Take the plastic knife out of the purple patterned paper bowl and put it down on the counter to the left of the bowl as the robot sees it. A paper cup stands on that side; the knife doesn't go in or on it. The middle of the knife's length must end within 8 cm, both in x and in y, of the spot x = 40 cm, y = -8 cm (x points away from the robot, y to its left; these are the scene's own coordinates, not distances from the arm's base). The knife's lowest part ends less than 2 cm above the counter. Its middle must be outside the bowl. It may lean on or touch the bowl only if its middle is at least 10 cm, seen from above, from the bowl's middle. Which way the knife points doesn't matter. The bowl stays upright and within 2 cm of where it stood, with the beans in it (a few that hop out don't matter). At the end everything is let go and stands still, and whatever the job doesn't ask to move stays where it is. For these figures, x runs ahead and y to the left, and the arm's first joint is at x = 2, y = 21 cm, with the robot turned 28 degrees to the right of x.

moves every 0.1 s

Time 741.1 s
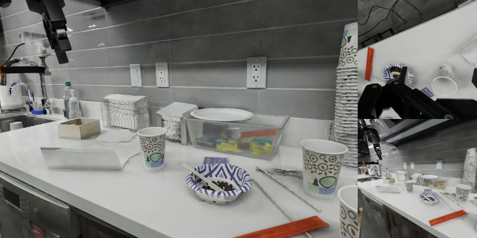C513 R437498384527595487451525583088e343452302

R513507498502506502469
R526514497503513504469
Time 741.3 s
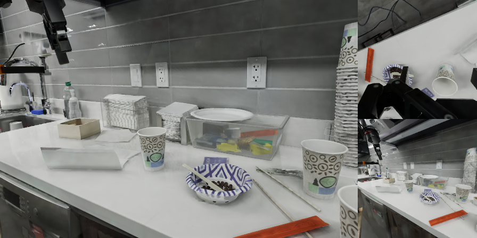C513 R438499383526596487452525584081e343451302

R527514497503513504472
R535517497504516506482
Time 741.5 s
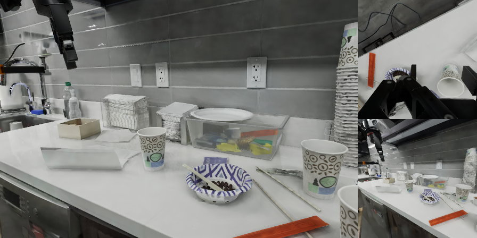C513 R442501382523596486457523588061e344449305

R539519498505518506492
R532515500505515505500
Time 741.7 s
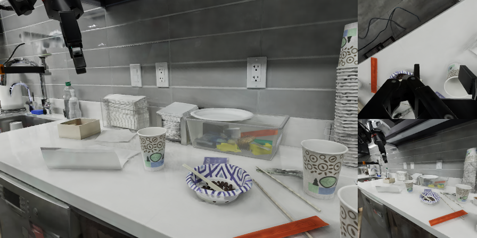C513 R445503382521597486462521590058e346447307

R535516500505517506500
R537516501506519507500
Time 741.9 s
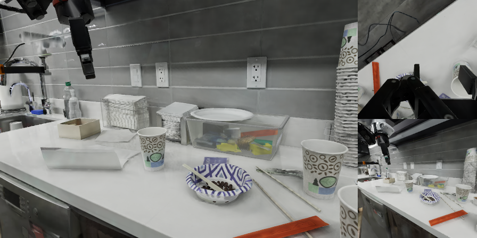C513 R451507380516598486470518594058e349444312

R531511503506516506500
R535512503506517506500
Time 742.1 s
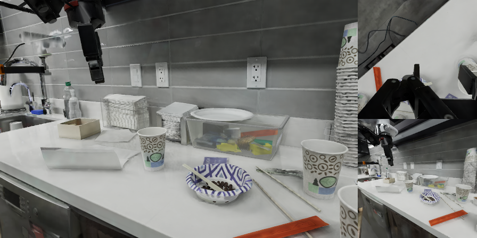C513 R456510379513598487477516596058e352442315

R538513503506519507500
R532510504506516506500
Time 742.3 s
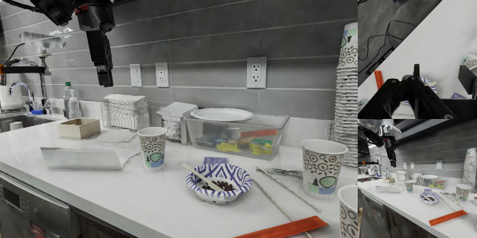C513 R460512379509599488485513598058e356439318

R536512503506518506500
R539514503506520507500
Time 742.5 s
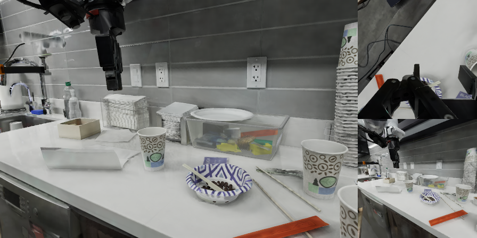C513 R465515378505599490492511599058e361437321

R533510503505517505500
R537512503506517506500
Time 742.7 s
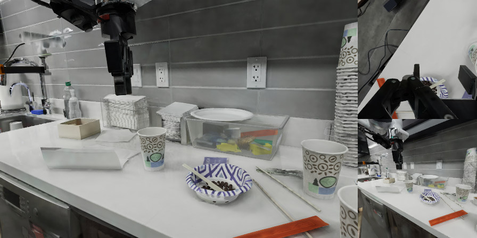C513 R469517378502600491500509600058e365435324

R540514503506519507500
R534511503506516506500
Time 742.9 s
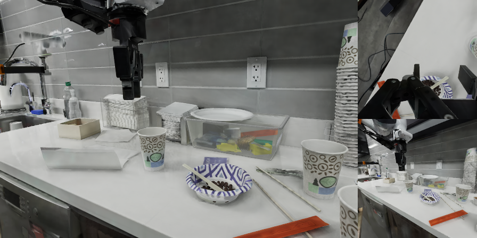C513 R474520377498600493508507599058e370434326

R538513502506518506500
R541515502506520506500
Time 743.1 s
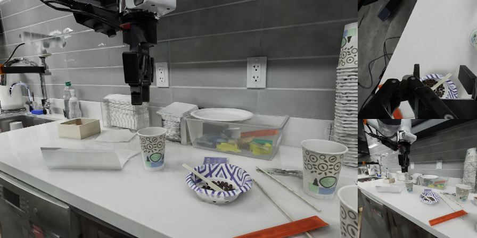C513 R479522377495600496515505599058e376433328

R535511503505517505500
R538513502505518506500
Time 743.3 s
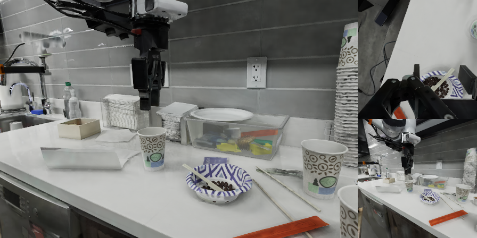C513 R482524376493600497521504598058e380432329

R541515503506519506500
R535512503505516505500
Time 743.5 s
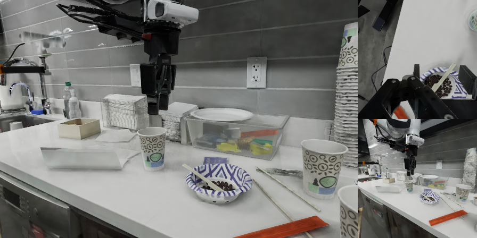C513 R488528376490599501531503595058e387432331

R538515502505518506500
R541518502506520506500
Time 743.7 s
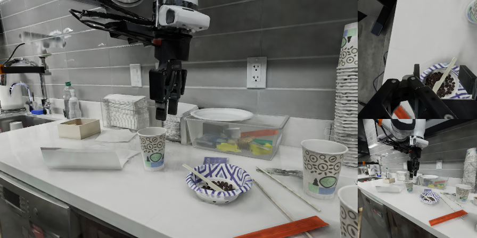C513 R492530376487599503538502592058e392432333

R535514502505517505500
R537518501505518506500
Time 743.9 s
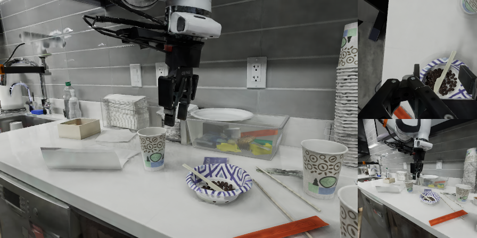C513 R497533375485599507546501589058e398433334

R539520501506519506500
R533516503505516505500
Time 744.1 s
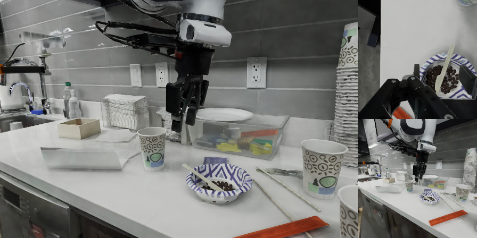C513 R501537375482598510553501585058e403433335

R533519502505516505500
R530519502504516505500
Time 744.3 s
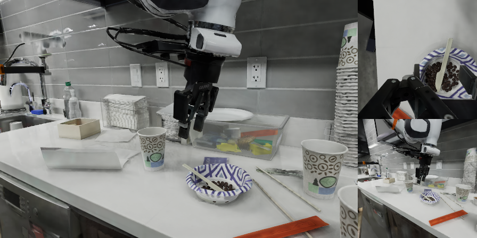C513 R504540374481597513558501581058e408435336

R529518502504515504500
R524513502504512503500
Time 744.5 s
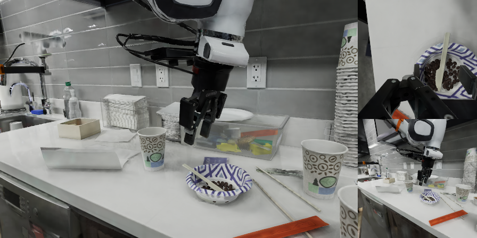C513 R507543374479597515563501578058e412436336

R521511502503509502500
R518509503502506501500
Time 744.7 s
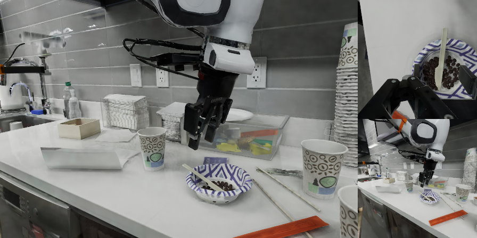C513 R509545374479596517565501576058e415437337

R515507503502504500500
R514506503502503500500
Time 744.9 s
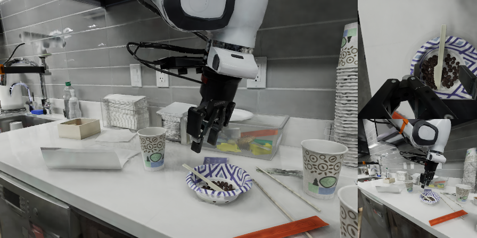C513 R511547374478596517566502575058e417437337

R513505502502503500500
R513505502502503499500
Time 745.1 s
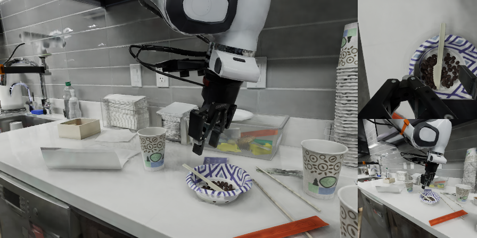C513 R512549374478596517566502575058e418438337

R513505502502503499500
R512505501502503499500
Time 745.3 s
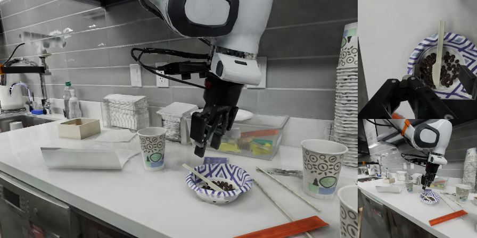C513 R512550374479596517566501575058e419438337

R510502501502503500500
R509500501502502500500
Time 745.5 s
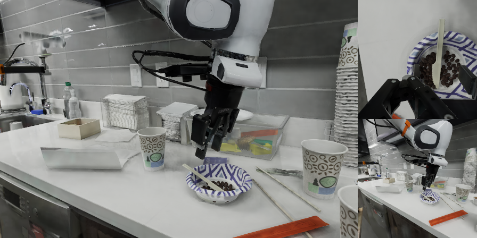C513 R513551374479596517566502575058e420439338

R508498502502502500500
R507497502
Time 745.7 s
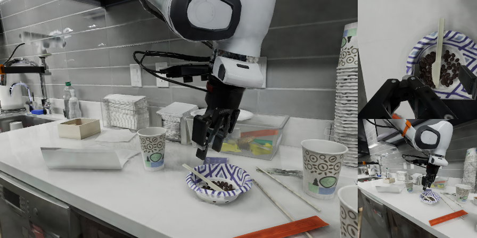C513 R513551374479596517566502575058e420439338

R506496502
R506496502
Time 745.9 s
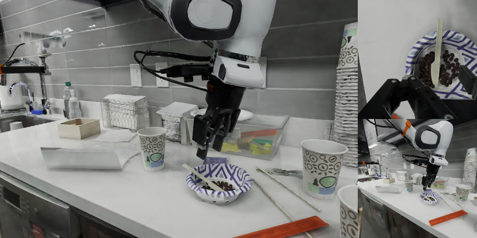C513 R514551374479596517567501575058e420439338

R505497501
R503498500
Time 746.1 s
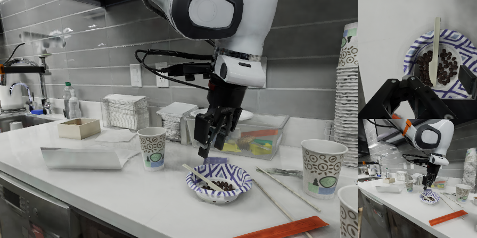C513 R515550374479596518567500574058e420439338

hold
hold
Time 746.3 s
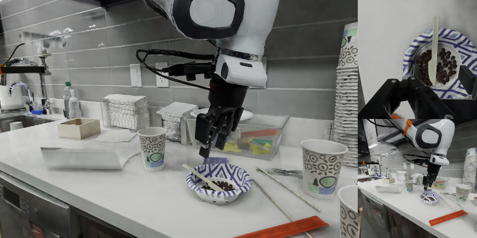C513 R515550374480596519568500574058e421439338

hold
hold
hold
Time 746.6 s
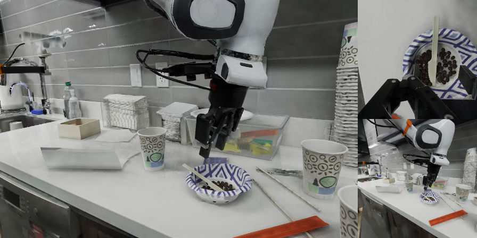C513 R515550374480596519568500573058e421439338

R497509503500499500472
R496518506500499500472
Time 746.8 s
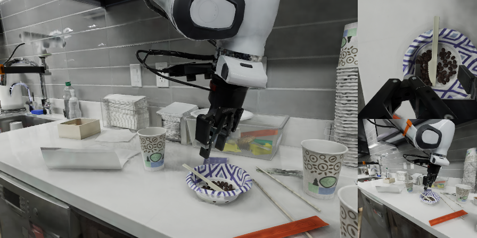C513 R515551374479596519568500573050e421439338

R494528510500499500475
R494535512500498499485
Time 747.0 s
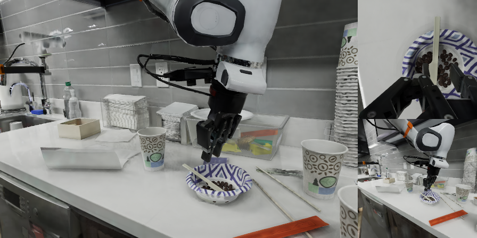C513 R514554375478596519568501573032e423440338

R493537512500498499495
R492535511
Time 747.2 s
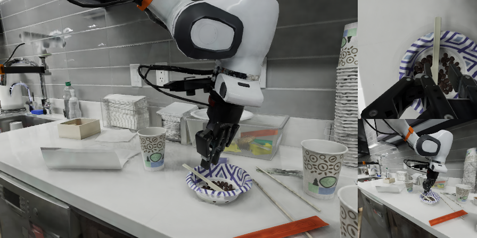C513 R514558377478596519568501574030e424441339

R493530509
R493525508
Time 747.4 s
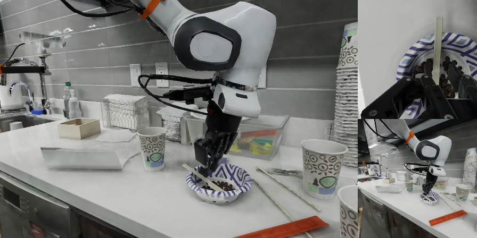C513 R513564378477596519567502574030e427442340

R494520506500499497500
R494517506500499497500
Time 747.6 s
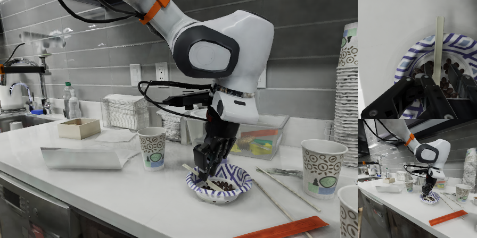C513 R513566378477596519568502574030e427443340

R494513505501499497500
R494511504
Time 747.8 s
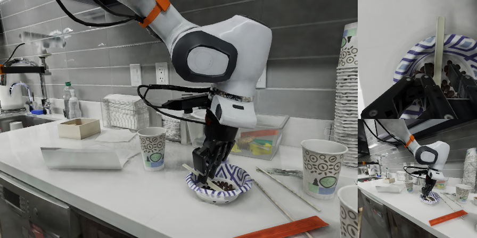C513 R512569379477596519568502574030e428443341

R495507503
R496505502
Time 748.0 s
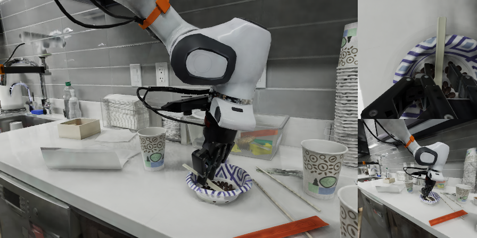C513 R512570379477596519568501574030e428443341

R497503502
R497503502
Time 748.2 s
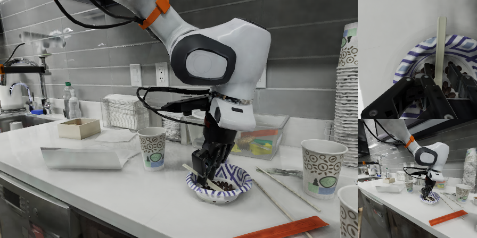C513 R512570379478596519568501574030e428443341

R497503502
R496502502
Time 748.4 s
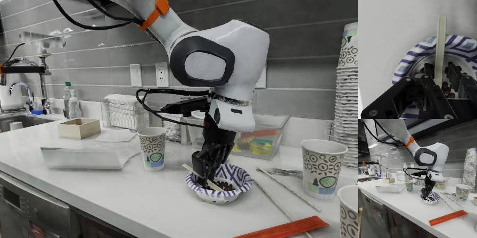C513 R512570379478596519567500574030e428443341

R496500502500499499470
R497498501500499499470
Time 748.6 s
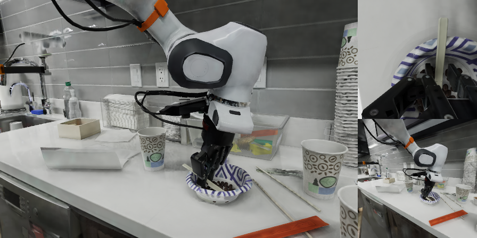C513 R511571380479596519567500574022e428443341

R498497500500499500473
R499496499500500500483
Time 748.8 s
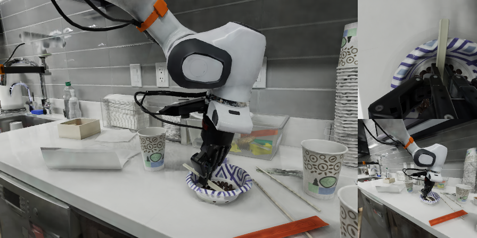C513 R511571380479596519567500575011e428443341

R499497499500500500489
R499498499499500500489
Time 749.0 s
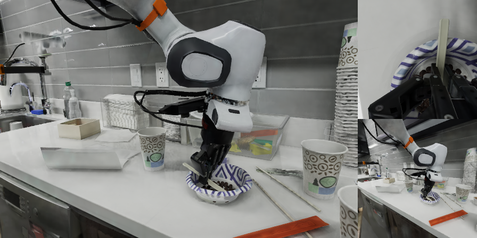C513 R511571380479596519566500575011e427443341

R499499499499500500489
hold
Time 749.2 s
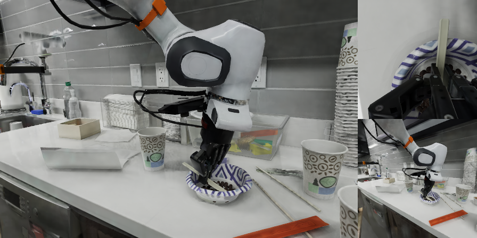C513 R511570380479596519566499575011e427443341

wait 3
R499495500
R498489500
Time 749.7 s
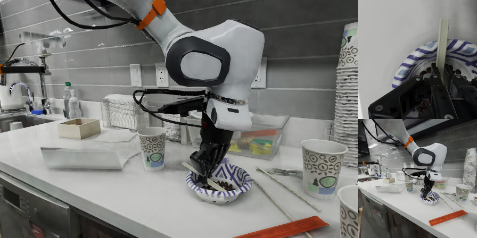C513 R511570380480596519566499575011e427443341

R497480501496500497490
R495472501493501494490
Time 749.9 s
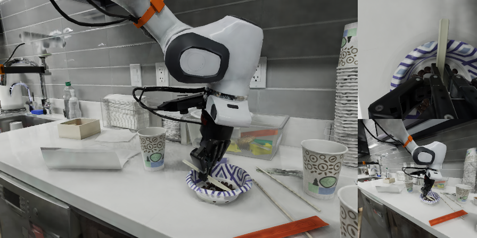C513 R511568381481596518566499575011e425442341

R490465500489501490490
R486460500487501487490
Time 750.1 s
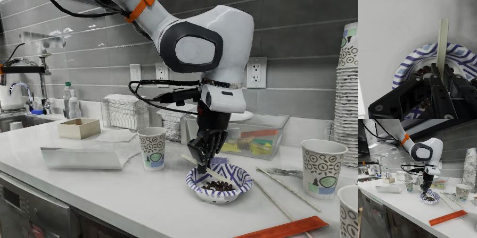C513 R511563381485598513566500575011e421440341

R482460499486501485490
R480462498487501485490
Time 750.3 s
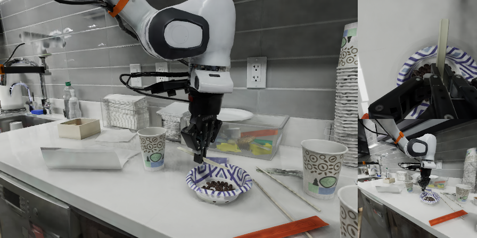C513 R508556382492599506566500576011e414437340

R484475497491501489490
R490486496494502493490
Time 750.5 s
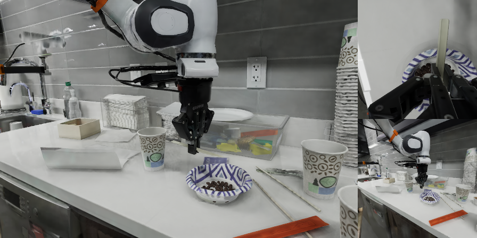C513 R506553383496600503565500576011e409435339

R497496494497502496490
R503502494498502497490
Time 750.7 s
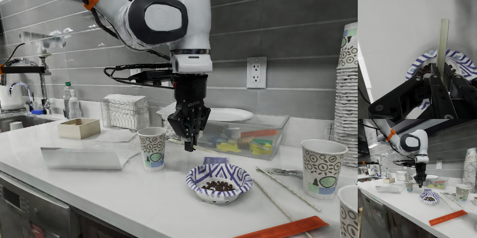C513 R504551382499600501566500575011e406434338

R505503496
R505503496
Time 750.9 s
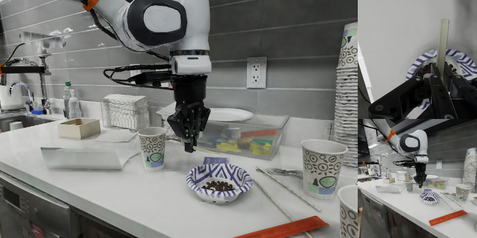C513 R504551382499600501566500575011e405434338

R505501497
R504501498
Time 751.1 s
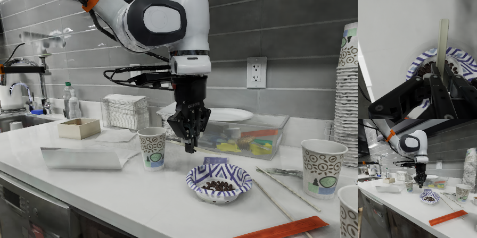C513 R504551382500600500567500575011e405434338

R503501499
R502501499
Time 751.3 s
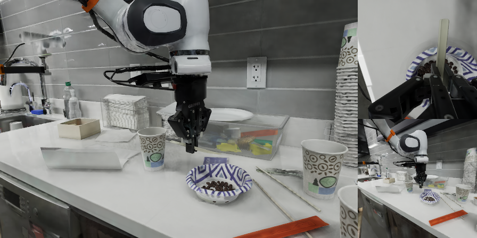C513 R505551381501600500567500574011e405434338

R502501499
hold
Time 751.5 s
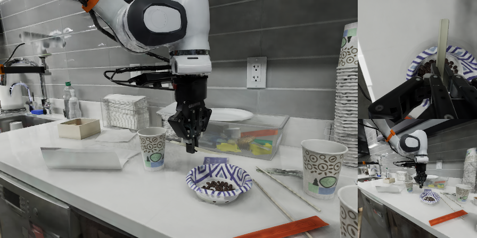C513 R505551381501600500567500574011e405434338

hold
hold
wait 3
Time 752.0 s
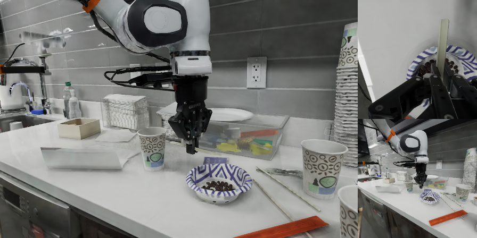C513 R505552381501600500567500574011e406434338

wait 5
R488500503
R474502505500502501490
R460503507500504501490
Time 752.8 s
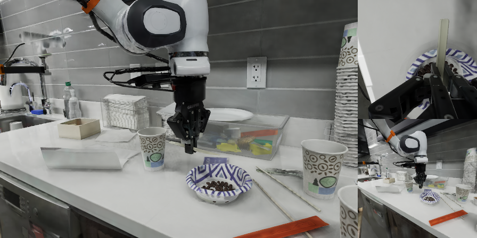C513 R503552382500600500567500574011e405434338

R449503507500505500490
R454500504501504499490
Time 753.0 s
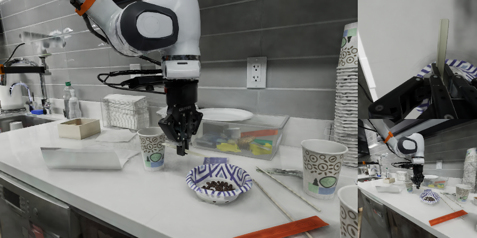C513 R498554384499600499568501573011e403434338

R453504504501505499490
R452510504501506499490
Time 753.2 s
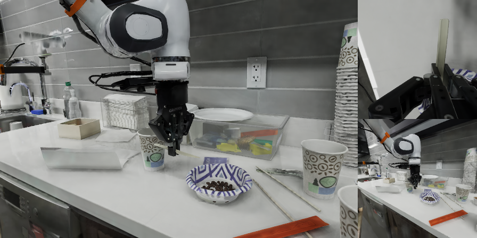C513 R493555385499600498569502572011e399433337

R459511503502505499490
R464520503502504499490
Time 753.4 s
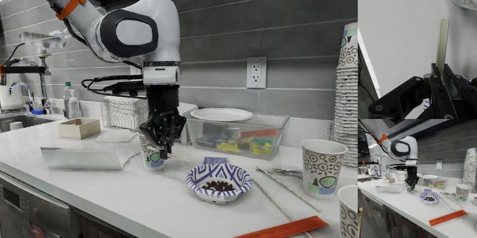C513 R488557385500600498570502571011e397433336

R468526502502504500490
R475531502502504500490
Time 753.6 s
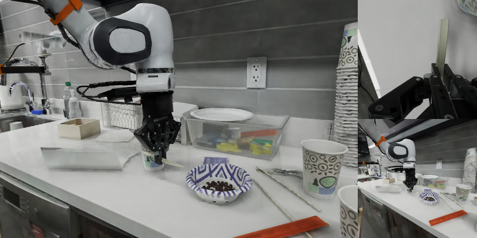C513 R485561385500600498571501570011e396433336

R480534502502503500490
R486533502502503500490
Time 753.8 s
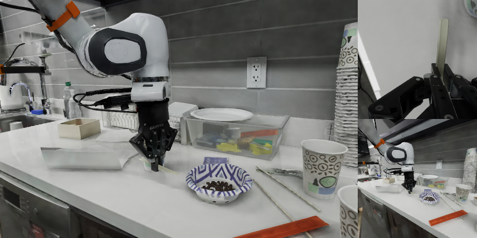C513 R483565385501600498572500570011e398433337

R490532502502502501490
R493527502
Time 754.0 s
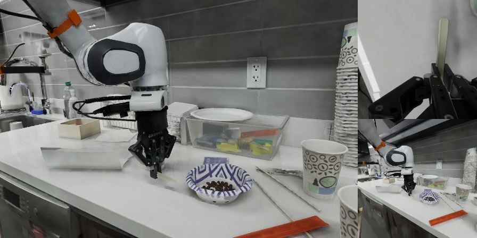C513 R482570385501600499572500570011e400433338

R494523502
R494517502
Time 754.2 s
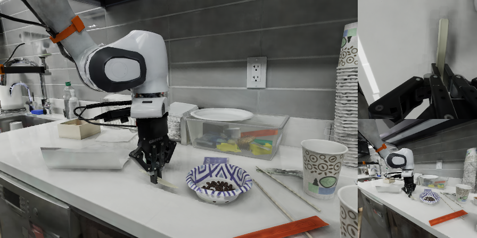C513 R482573386500600499572500570011e403434339

R494513501
R494507501
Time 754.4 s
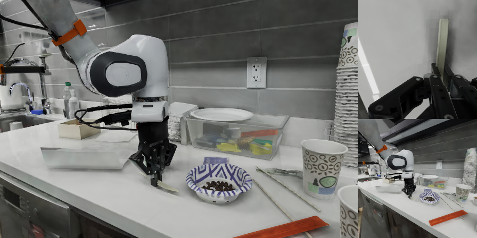C513 R482575386500600499572500570011e404434340

R494504500
R494502500
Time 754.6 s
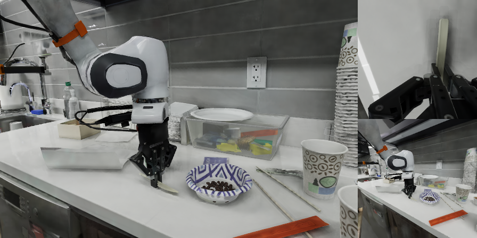C513 R482575386500600499572500570011e405434340

R494501500
R494501500
R494501500
R494501500501502500523
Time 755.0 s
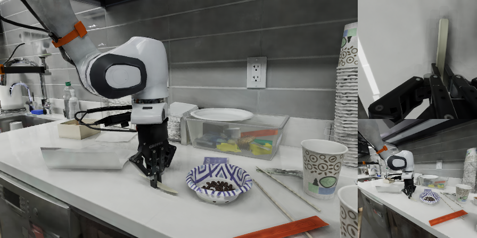C513 R481576386500600499572500569011e405434340

R495500500501502500523
R496499499501501500522
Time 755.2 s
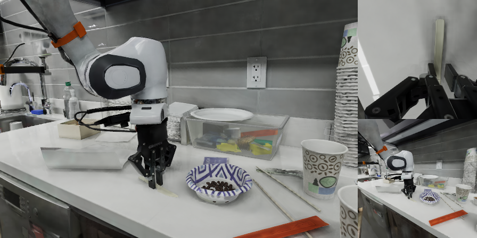C513 R481576386500600500572500569025e404434340

R496499499500501500513
R497499498
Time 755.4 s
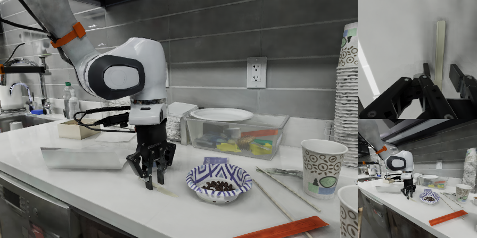C513 R481576386500600500573500569034e404434340

R498499499
R499499499
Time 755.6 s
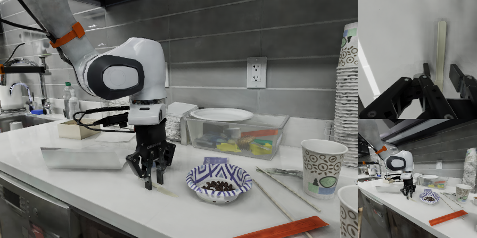C513 R480576386500600500573500568034e404434340

hold
hold
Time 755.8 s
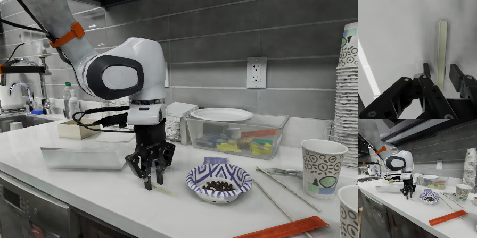C513 R480576386500600500573500568034e404434340

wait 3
R501486500
R501473500
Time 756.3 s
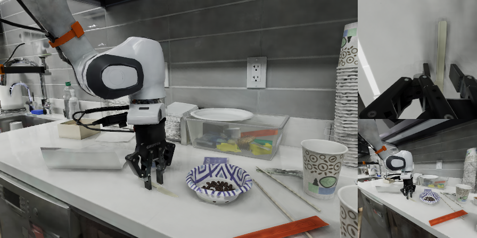C513 R481575386501600500573499568034e403434339

R500453500
R498438499
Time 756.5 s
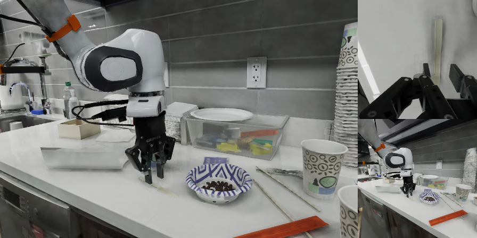C513 R481572386502600500573499568034e400433338

R498429500500499502540
R498428500500499502540
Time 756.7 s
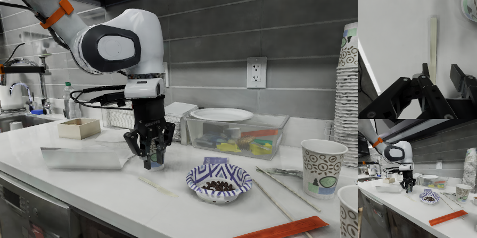C513 R481559386502600500574498567041e392432335

R498449500500498502540
R498471499500498502540
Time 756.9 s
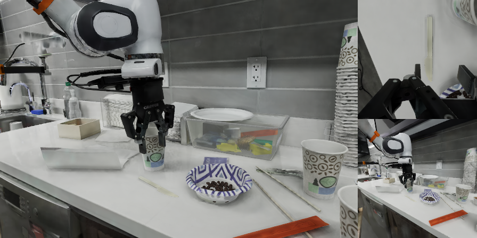C513 R481551386503600500574497567060e387432332

R498490499500498503533
R498499499499498504523
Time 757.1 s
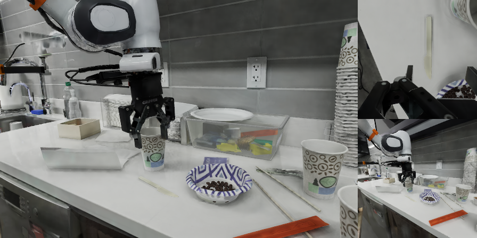C513 R481549386504600501574497567079e385432331

R499501500499498504514
R499501500499497504500
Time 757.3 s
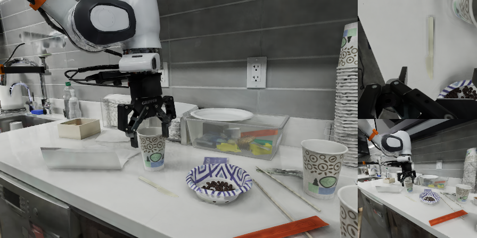C513 R480549386503600500574498567088e385432331

R501501501500498503500
R503500502
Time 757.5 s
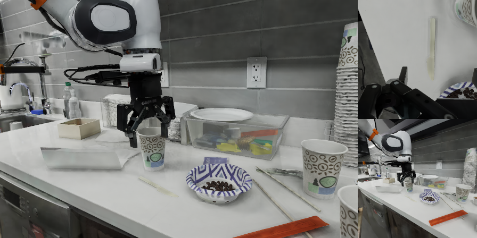C513 R480549386501600500573499568088e385432331

R503500502
R503500501
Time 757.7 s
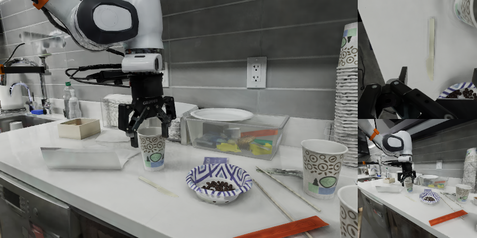C513 R480549386500600500573500568088e386432332

hold
hold
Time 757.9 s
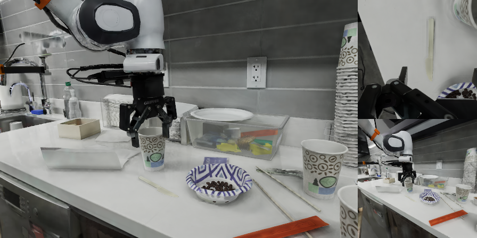C513 R480550386500600500573500568088e387432332

hold
hold
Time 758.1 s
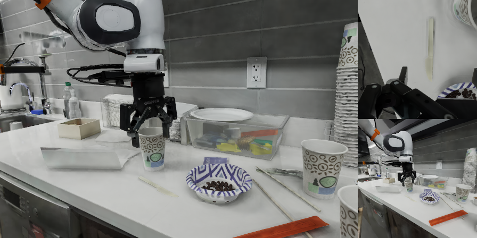C513 R481550386500600500573500568088e387432332

hold
hold
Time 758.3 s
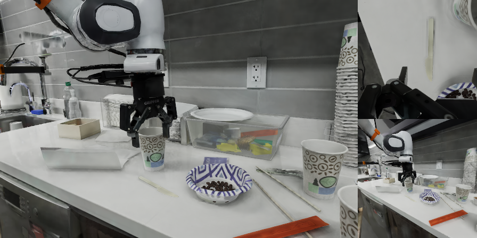C513 R481550386500600500573500568088e387432332

hold
hold
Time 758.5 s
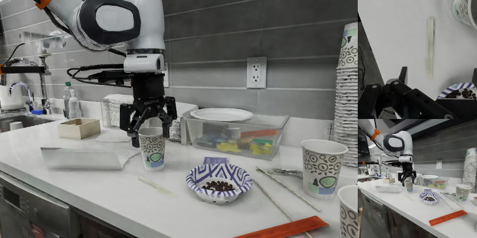C513 R481550386500600500573500568088e387432332

hold
hold
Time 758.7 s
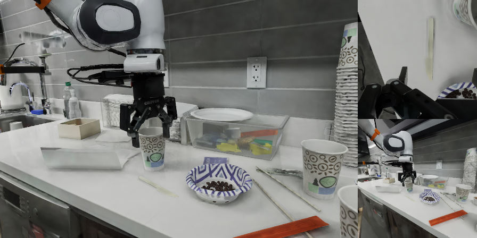C513 R481550386500600500573500568088e387432332

hold
hold
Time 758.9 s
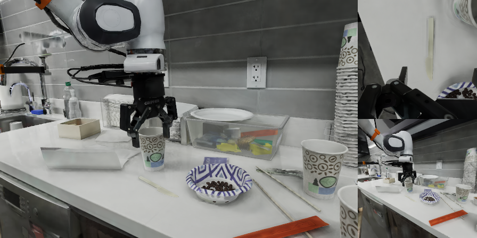C513 R481550386500600500573500568088e387432332

hold
hold
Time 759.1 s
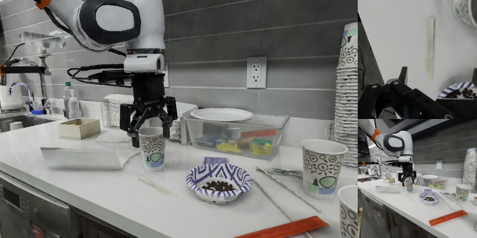C513 R481550386500600500573500568088e387432332

done
